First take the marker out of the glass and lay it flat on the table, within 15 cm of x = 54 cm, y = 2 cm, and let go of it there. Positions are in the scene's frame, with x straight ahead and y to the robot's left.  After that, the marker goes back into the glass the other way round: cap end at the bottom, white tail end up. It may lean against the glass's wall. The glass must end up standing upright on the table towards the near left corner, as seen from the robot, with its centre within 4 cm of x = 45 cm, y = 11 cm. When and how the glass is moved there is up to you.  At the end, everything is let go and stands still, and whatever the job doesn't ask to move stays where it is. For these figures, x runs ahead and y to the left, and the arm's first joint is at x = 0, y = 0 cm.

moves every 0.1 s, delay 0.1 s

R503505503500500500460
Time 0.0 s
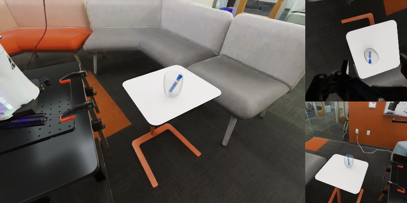C542 R478492340505599515475486596088e355420316

R505511506500500500460
R513524514500502499460
R519536522499503499460
R527552534498509497466
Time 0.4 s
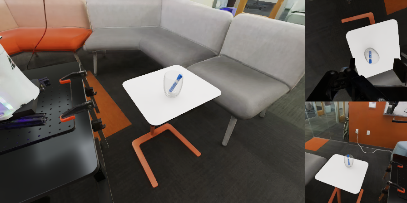C542 R480497342506599515475487596058e358419317

R533564543497514496475
R537572549497519494485
R538576550496523493493
R539577550496525492500
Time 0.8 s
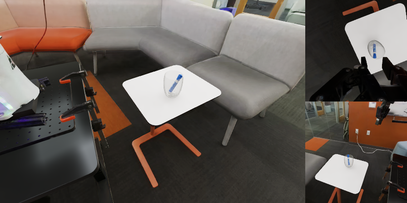C542 R490516355515598509490492599033e371414323

R540577549495526492500
R541578545494526492500
R540572538494524492500
R535557531497519494500
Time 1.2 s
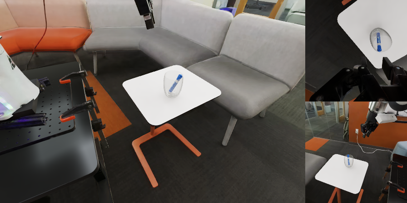C542 R498535368525597499512498599033e389410334

R535550529498517495500
R533540523499514495500
R535543527499515494500
R531537523499513495500
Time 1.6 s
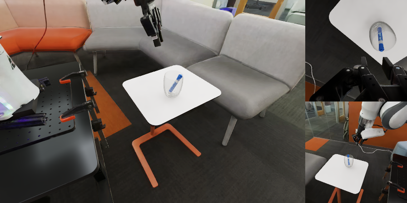C542 R505550375529595491528501596033e410413341

R534549527499513495500
R537559531498512495500
R537561526498510496500
R536560521498507498500
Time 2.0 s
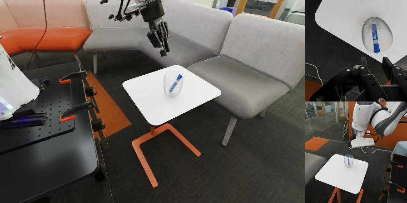C542 R513566384533594487540499591033e429421346

R531547511498504498500
R527534504498502498500
R520518501498501498500
R515507501
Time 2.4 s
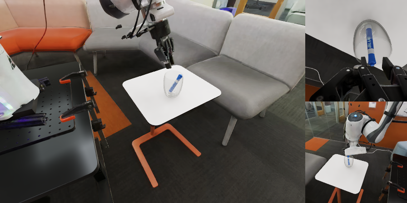C542 R518579386531594485543500590033e441429351

R511500501
R508497500499500497500
R507497499
R506498499
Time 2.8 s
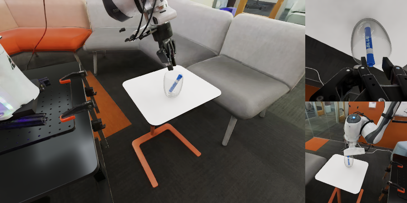C542 R520579387532593485543500590033e443431352

R505498500
R503499500
hold
hold
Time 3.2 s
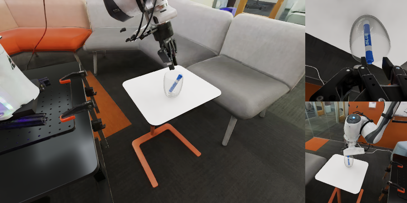C542 R521579387534593485543499590033e443431352

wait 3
R501503499
R502505499
R503509499
R504511499500498500500
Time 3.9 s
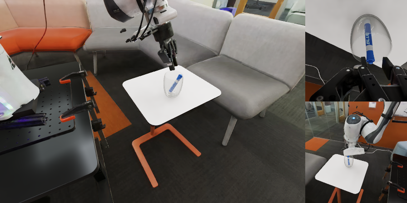C542 R521580386534593484544500590033e443432353

R505513499
R505514500500497500500
R505514501
R505515502502497500500
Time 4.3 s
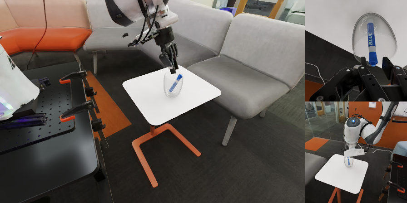C542 R523583385534592482542502591033e445434353

R505515503502498500500
R505515503503498501500
R505514503503499501500
R506514503503499501500
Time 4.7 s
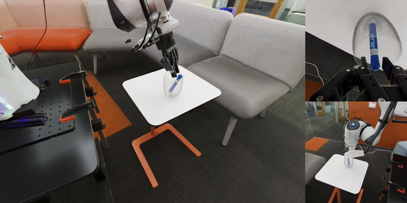C542 R524587384535592482541502591033e448437354

R505513503
R505513504
R504511504
R503509504
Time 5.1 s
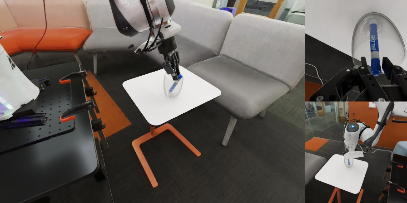C542 R525590383534592482541502591033e450439355

R502506504
R501503504
R500502504
R499501504
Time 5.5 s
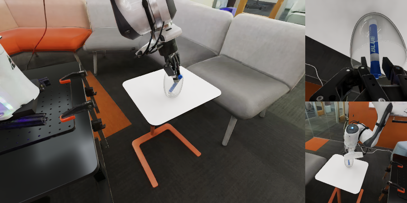C542 R526592383534592483541502591033e451441355

R499500503
R499500502
hold
hold
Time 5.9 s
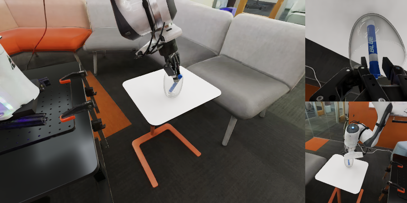C542 R526592384534593485540500592033e451441355

hold
hold
hold
R499500500500500500467
R499500500500500500467
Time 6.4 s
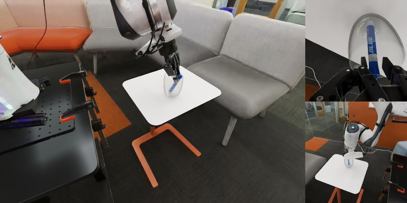C542 R526592384534593485540500592031e451441355

R499500500500500500469
R500500500500500500479
R499496500500500500484
R499491501500500500484
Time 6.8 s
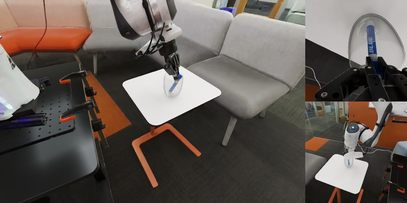C542 R526592385534593485540500592016e451441355

R498481501500500500484
R498471501
R498451501499499500490
R496434499498498501490
R493417497493490505490
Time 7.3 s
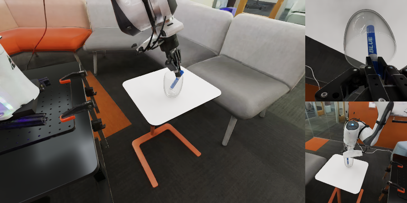C542 R528584387536592487539498592016e447436353

R490407494487482508490
R487411494482473512490
R483419495480468514490
R481433499478465516490
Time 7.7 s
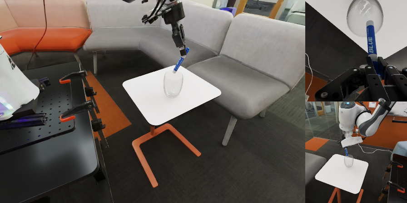C542 R530558389533593482518513598016e436425349

R480444502478464517490
R481453510478464517490
R483458518478464518490
R483473527478464518490
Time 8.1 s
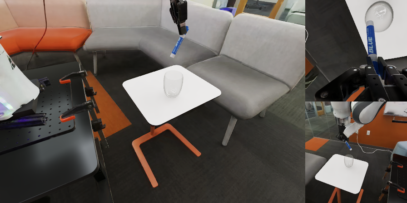C542 R526543392529591472479535592016e428420349

R482487535478464518490
R481506537479464519490
R484522537478464519490
R489534532478464518490
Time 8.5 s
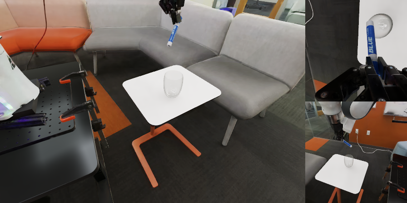C542 R520541403528589463443546568016e429422353

R493540528477464517490
R495543525477464517490
R496543523477464517490
R497542522477464517490
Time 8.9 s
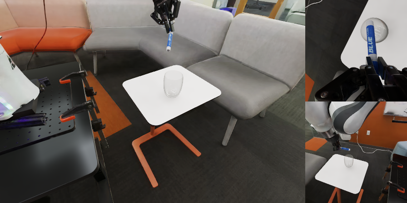C542 R517552410530585456420547537016e436429360

R498541520477464517490
R498542518477464517490
R499542517477464516490
R500544515477464516490
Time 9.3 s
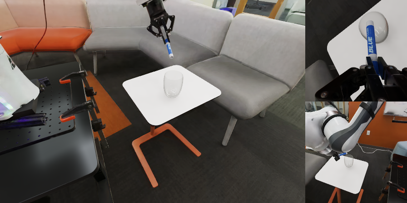C542 R515567417536579450407536489016e443440369

R500545514477464516490
R501552513477464515490
R501558512477465515490
R501567511480470513490
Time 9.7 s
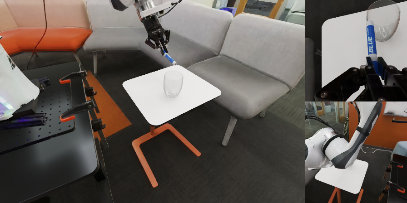C542 R514583421545574449415516450016e447451376

R501574511483476511490
R503569510489485507490
R505561509494491505490
R507545508497495503490
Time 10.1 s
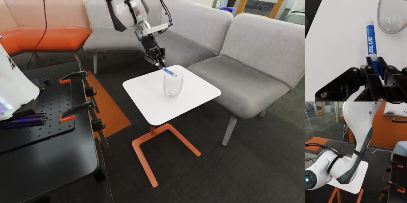C542 R512604422549570449426503433016e450465383

R508532507498497502490
R508519506
R506511506
R505505505
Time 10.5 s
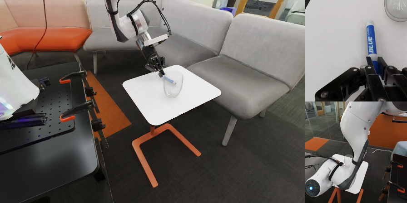C542 R513612422549570449427502432015e451473386

R504502505
R503500504
R502499503
R502499502
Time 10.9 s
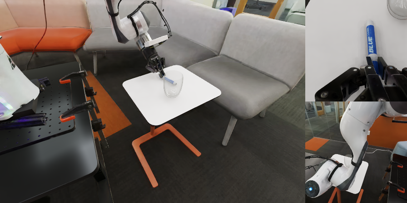C542 R514613423549570449427502432015e451475386

R502500502
R502500502
hold
hold
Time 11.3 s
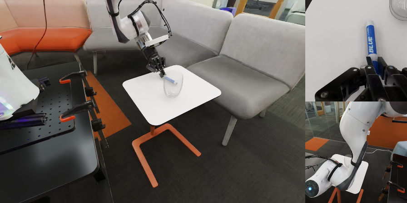C542 R514613424550570449428501431015e451475386

hold
R498500499
R498500499
R498500499
R498500499
R498500499
hold
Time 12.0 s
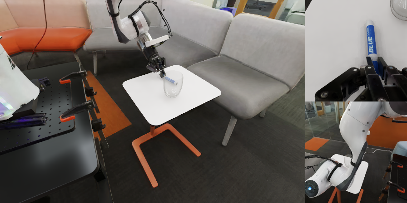C542 R514613424549570449428500431015e451475386

hold
hold
R500499499500501500533
R500499499500500500533
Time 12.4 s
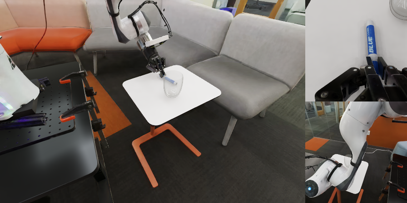C542 R514614424549571449428500431016e451475386

R500499499500500500533
R500499500500500500525
R500493500500500500516
R500487500500500500507
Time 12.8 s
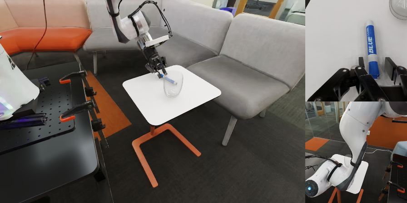C542 R514614424549571449427500431049e451475386

R500474497502503501500
R499462494505506502500
R497454487511514503500
R495451479516521505500
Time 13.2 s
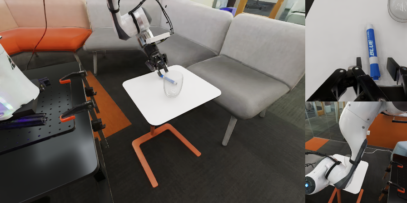C542 R515607424545573448423502436048e452470383

R494455473521527507500
R492459469524530507500
R490464466525531506500
R488467466525532506500
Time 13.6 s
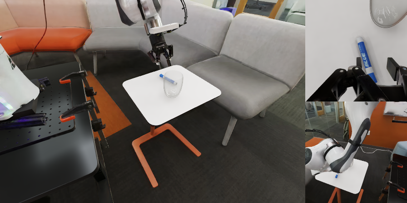C542 R516597419528584454410507457048e454459374

R486469466525532506500
R485470466524532506500
R485471465524532506500
R484472465523533506500
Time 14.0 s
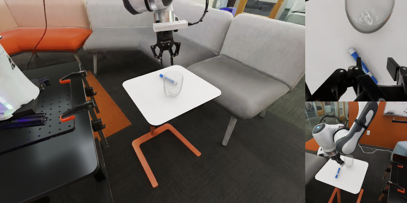C542 R516589409507596474400506495048e455447356

R484473463522531505500
R485474462520529505500
R484479461516522503500
R485483461512516503500
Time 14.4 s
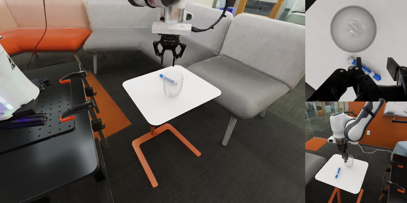C542 R516583398496600495404498527048e454440342

R485491470507508501500
R486497480503504501500
R486498491
R488497499
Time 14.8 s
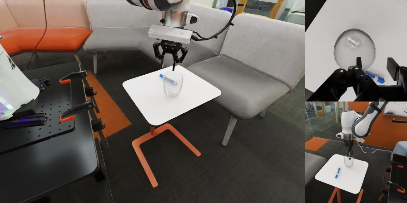C542 R514583390494600501406494535048e452437335

R491495500
R493494500
R493494500
R493494500
R494495499
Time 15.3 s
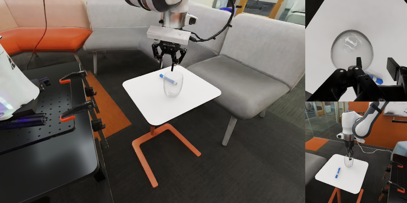C542 R513583390494600501406494534048e451437335

R495496498
R497497497
R499499498
hold
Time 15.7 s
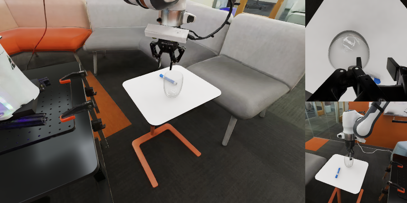C542 R512581390495600501406495534048e450436334

hold
R501501502
R501501502
R501501502
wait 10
R501505501
R501508500
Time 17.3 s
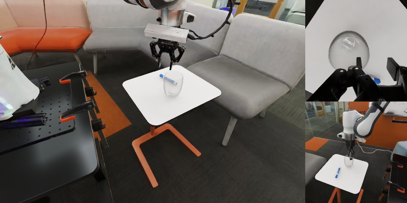C542 R512581390495600501406494534048e450436334

R501514500
R502519499
R503523498
R504525498
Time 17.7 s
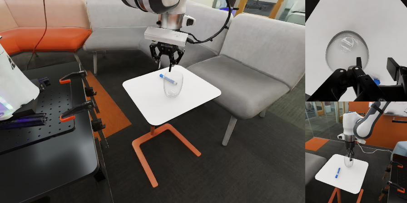C542 R511585390493600503407493535048e452438334

R504524498
R505522497499498498500
R505518497499498497500
R505514497498498497500
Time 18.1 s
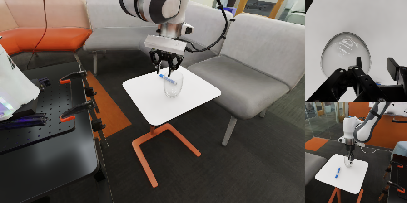C542 R511591391493600503407492535048e455441335

R504509496498498498500
R504505497498499498500
R505503497498499498500
R505502496498499498500
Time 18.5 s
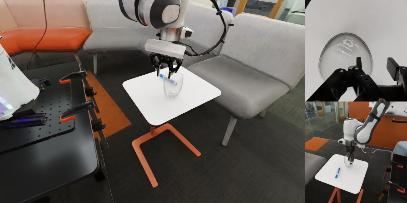C542 R511593391493600504407492535048e456443335

R504502496498498498500
R503502496498498498500
R502502497498499498500
R502501498
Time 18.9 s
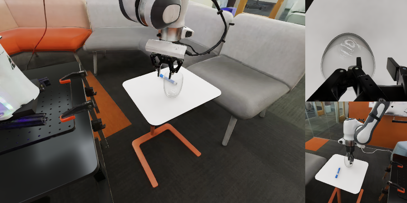C542 R512593390494600502406494534048e456443336

hold
hold
hold
R500499499500500500460
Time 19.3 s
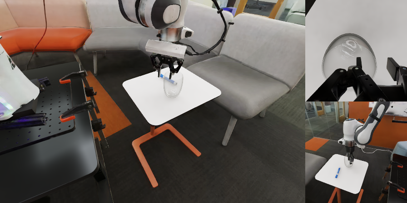C542 R512594390495600502406495534048e456443336

R500499499500500500460
R499499500500500500460
R499499500500500500463
R499499500500500500472
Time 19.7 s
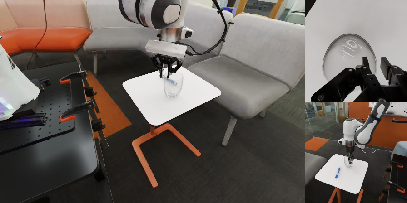C542 R512594390495600502406495534023e456443336

R499499499500500500482
R499493500500500500491
R498487500500500500494
R487482509500505500495
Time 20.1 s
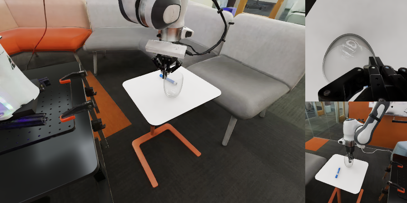C542 R512594390495600502406495534005e456443337

R476476517500510500495
R463476526500520500495
R455478530500529501495
R451481531499536501495
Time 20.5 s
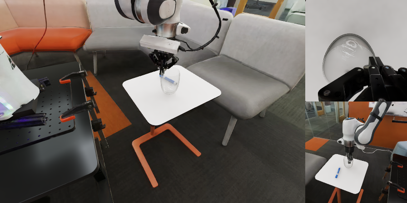C542 R506590397496600503413495548005e453440340

R451484528499539501495
R453487525499541500495
R455489523499541500495
R456492523499540500495
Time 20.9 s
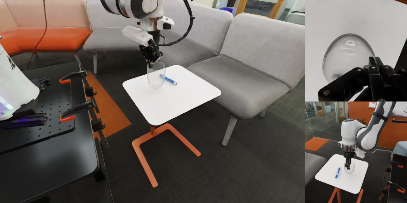C542 R492589408496600505438494578005e448435350

R456495523499539500495
R462499520499530500495
R467502516499521500495
R479504507499513500495
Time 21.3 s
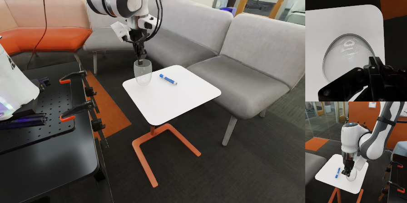C542 R480590417498600505465495594005e442433359

R489506500500508500495
R495506496500505500495
R498507495500503501495
R498507496
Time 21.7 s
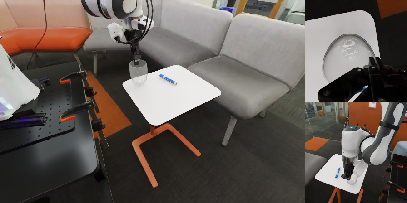C542 R478592418499600505470495595005e441434362

R497507498
R498505499
R498503500
R499502500
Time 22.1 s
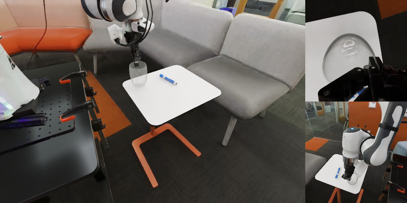C542 R478593417499600505471495596005e442435363

hold
hold
hold
hold
hold
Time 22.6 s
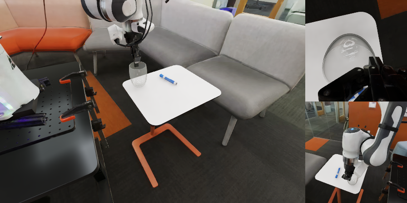C542 R478593417498600505472495596005e442435363

hold
hold
hold
hold
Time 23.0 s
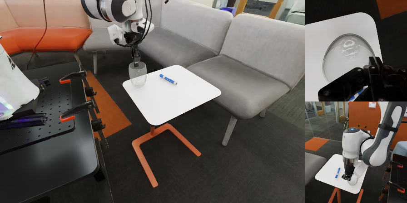C542 R478594417498600505472495596005e442435363

hold
hold
hold
R499500500500500500540
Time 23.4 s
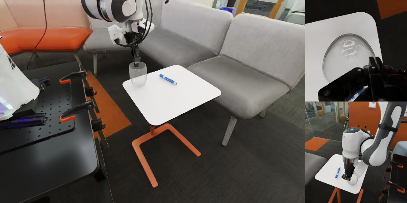C542 R478594417498600505472495596005e442435363

R499500500500500500540
R499500500500500500540
R499500499500500500533
R499495499500500500524
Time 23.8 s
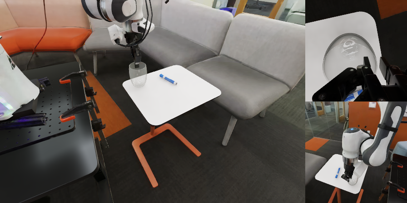C542 R478594417498600505472495596032e442435363

R499490499500500500516
R499479499500500500507
R499468499
R510459495500504503500
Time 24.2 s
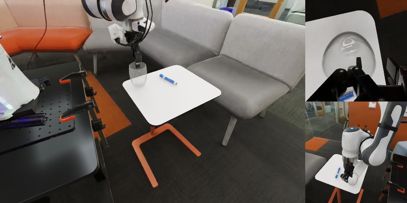C542 R479591419499600506472494596048e441433361

R521453490500508507500
R536463486501516514500
R547477485503523519500
R551494488504527523500
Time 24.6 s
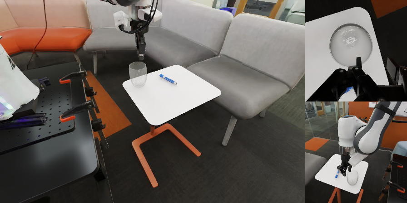C542 R487579416490599507487491599048e441431354

R551507493506529526500
R549518499507531527500
R548524503507532528500
R548529504507532528500
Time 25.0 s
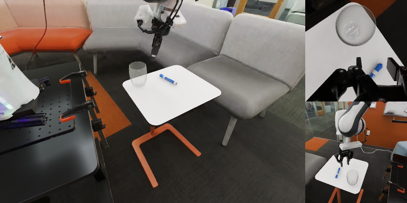C542 R502580411470594519520487597048e450438347

R549530504506533528500
R549534503506534528500
R549536502505534528500
R546542501505530525500
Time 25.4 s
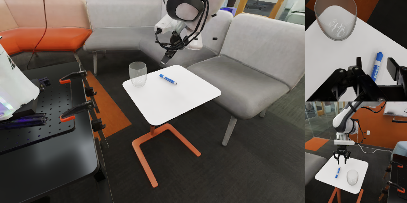C542 R514588411456582537553490584048e463456343

R544547500504527522500
R534545501502519516500
R524541501501512512500
R515533502500507508500
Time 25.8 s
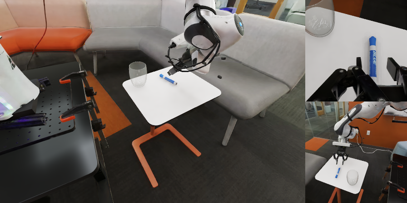C542 R524601410452572550570497572048e470474341

R510526502499505505500
R507522501498503504500
R505520500498503503500
R504519498498502503500
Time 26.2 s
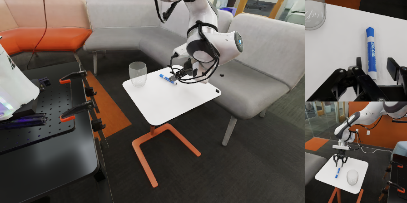C542 R525609412452571552571497570048e472484341

R503519497498502503500
R503517496497502503500
R503514495497502502500
R503509495497502502500
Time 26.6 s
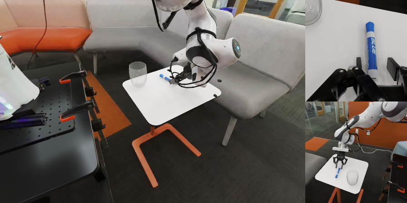C542 R525613412452570552572498570048e472489342

R503505495498501502500
R503503495498501502500
R502502495498501502500
R501502495498501502500
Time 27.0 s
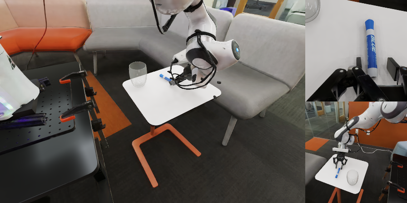C542 R526614412452570552572497569048e472490343

R500502494498501503500
R500502495498501502500
R500502496498501502500
R500502498
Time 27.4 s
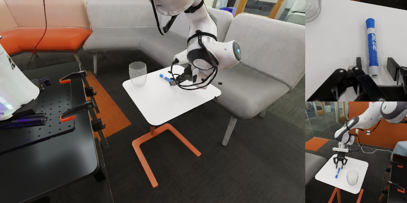C542 R526614411451570552572499569048e472491343

hold
hold
hold
hold
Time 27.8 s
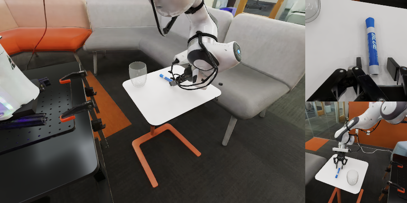C542 R526615411451570552573500568048e472491343

hold
hold
R500500499499499500460
R501499500499499500460
R501499501499499500460
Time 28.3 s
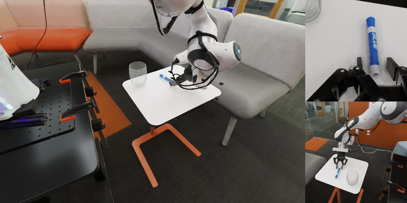C542 R526615411451570551572501569036e472491343

R501500501500500500463
R500501501500500500472
R500501500500500500482
R500495500500500500484
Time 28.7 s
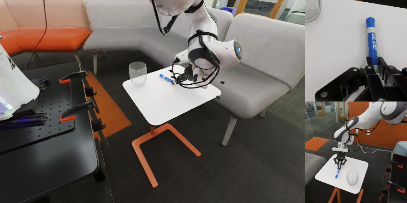C542 R526614411450571551572501569016e472491343

R500489500500500500484
R498474500500500499484
R496459499
R487438498493500493490
R478423496487500488490
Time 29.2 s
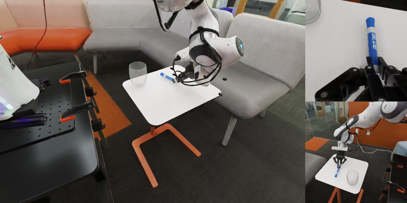C542 R528610411451572550572500570016e471486344

R468419493480500481490
R459421488474500476490
R450429481469500473490
R445435475468500471490
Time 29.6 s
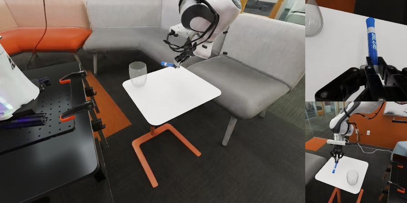C542 R525588415468589533572500570016e461457350

R443439472468501470490
R444440472470501470490
R443442473472501470490
R442444475473501470490
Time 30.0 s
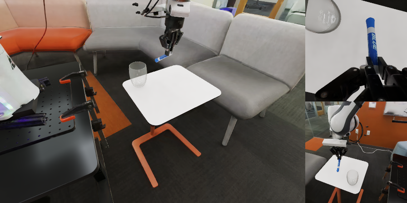C542 R514571411497600499572503570016e439433360

R438451478477500473490
R434458480480500475490
R435474480486500483490
R440487480491500489490
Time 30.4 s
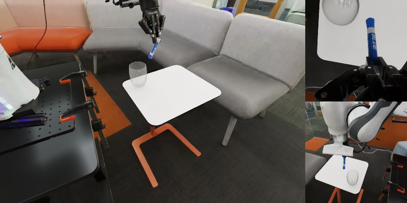C542 R501560408522594475572501569016e422422363

R453498481496500495490
R465504482
R476505485
R483503488
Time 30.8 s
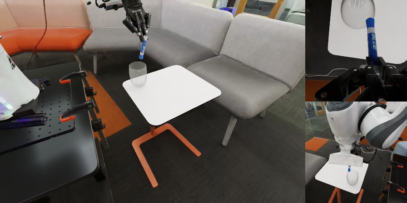C542 R489558406530590469573500568016e414418361

R487501491
R488500493
R488500494
R489500495
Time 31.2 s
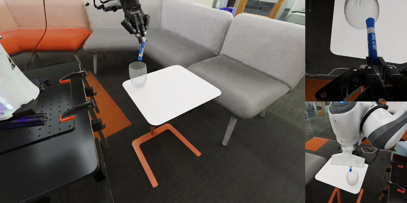C542 R488559404529590468573500568016e414418360

R492500497
R495500499
R499500501
hold
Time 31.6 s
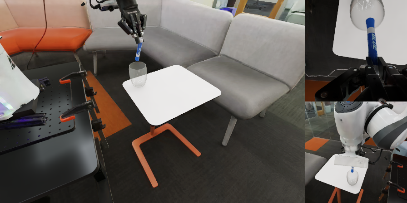C542 R485558403529591470572500569016e412417358

R502501501
R502501501
R502501501
R502501501
R502501501
R502501501
R502501501
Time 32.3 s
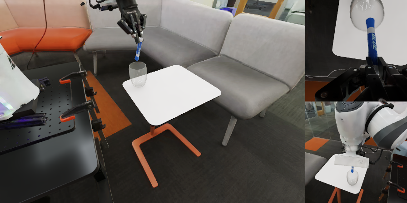C542 R485558403529591470572500569016e412416358

R502501501
R502501501
R502501501
R502502501
R501502500
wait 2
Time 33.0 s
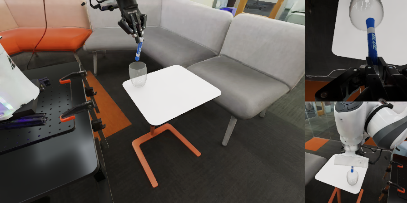C542 R486558403529591470572500570016e412417358

hold
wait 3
R499503500
R499507501
R499516501499500499490
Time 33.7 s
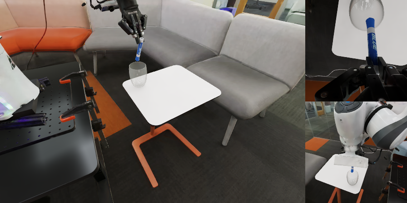C542 R486559403529591470572500569016e413417359

R498524501
R497538502496501496490
R496548503495501494490
R496555504495501494490
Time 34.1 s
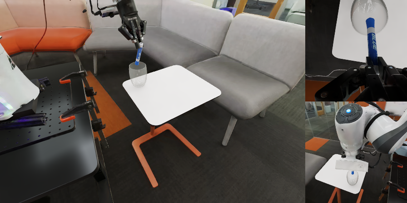C542 R485567403530590468572501570016e416421365

R495559506496501495490
R498551506498501496490
R501542506499501496490
R503529505500500496490
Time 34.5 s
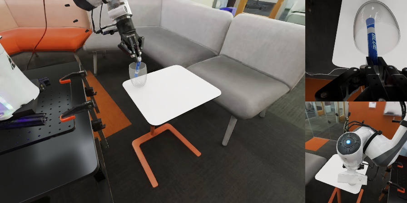C542 R483582403532588465572502570016e421427374

R504519504500500497490
R503512504
R502507504
R501503504501500497490
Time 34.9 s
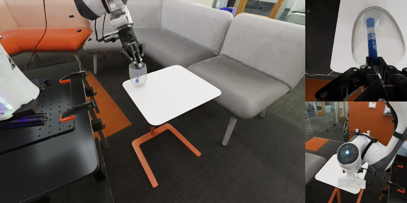C542 R483589403532588464572502570016e424432379

R501501503501500497490
R500500502
R500499502
R500499502500501497514
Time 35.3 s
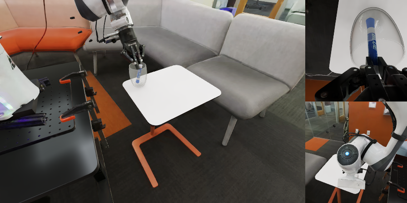C542 R484589404533588464572502570016e424433380

R499499502500501498511
R499500501500500499511
hold
R500497499
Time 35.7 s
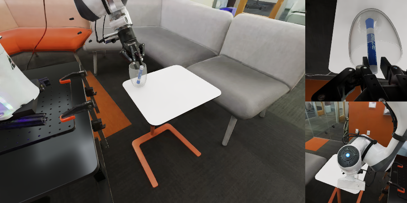C542 R483589405534587465572500570027e423433380

R499493500
R497486502
R496478503
R493465505
R490455505
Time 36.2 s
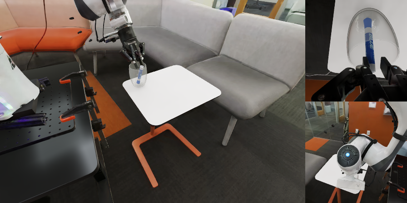C542 R484586406535587466572498570027e422431379

R486451503
R482451501499501503500
R482460498498501503540
R483469495498501504540
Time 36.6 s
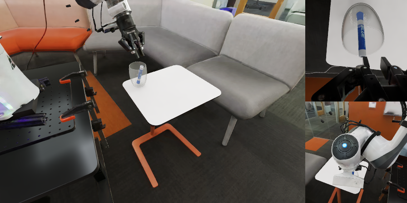C542 R484575410537586466572497569028e418426374

R485480493498500504540
R486488492498500504540
R488492492498500504540
R488494492498501504533
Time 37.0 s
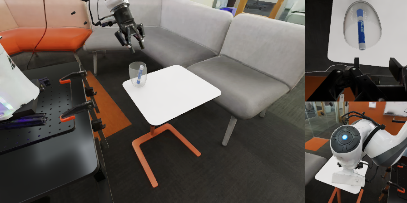C542 R483571410537586466572497570063e416423371

R489494493498501504524
R489494494498501504516
R491494495499500503507
R494495497
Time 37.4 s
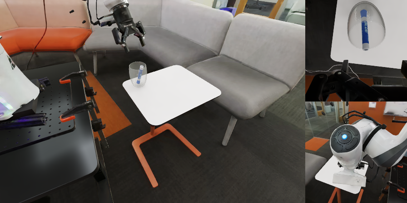C542 R481571409535587464572499569088e416423371

R498497497
R500499498
hold
R502502500
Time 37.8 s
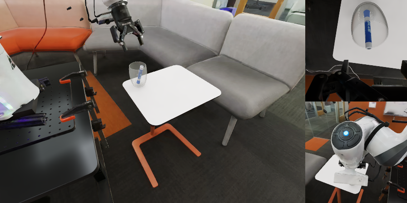C542 R480569408534587464572500569088e415422369

R501502501
R501502501
R501502501
R501502501
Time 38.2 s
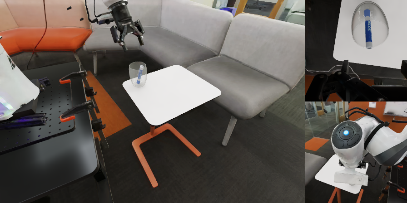C542 R480569408534587464572500569088e415422369

R501502501
R501501501
R501501501
R501501501
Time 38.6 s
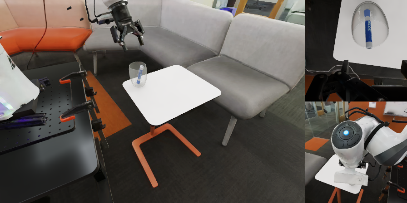C542 R480569408534587464572500569088e415422369

R501501501
R501501501
R501501501
R501501501
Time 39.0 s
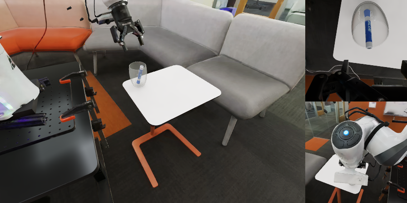C542 R480569408534587464572500569088e415422369

R501501501
R501501501
R501501502
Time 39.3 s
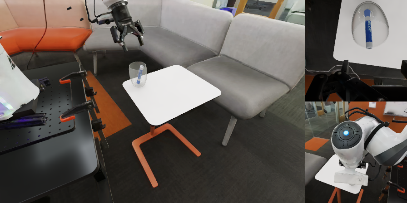C542 R480569408534587464572500569088e415422369

R501501502
R501501502
done
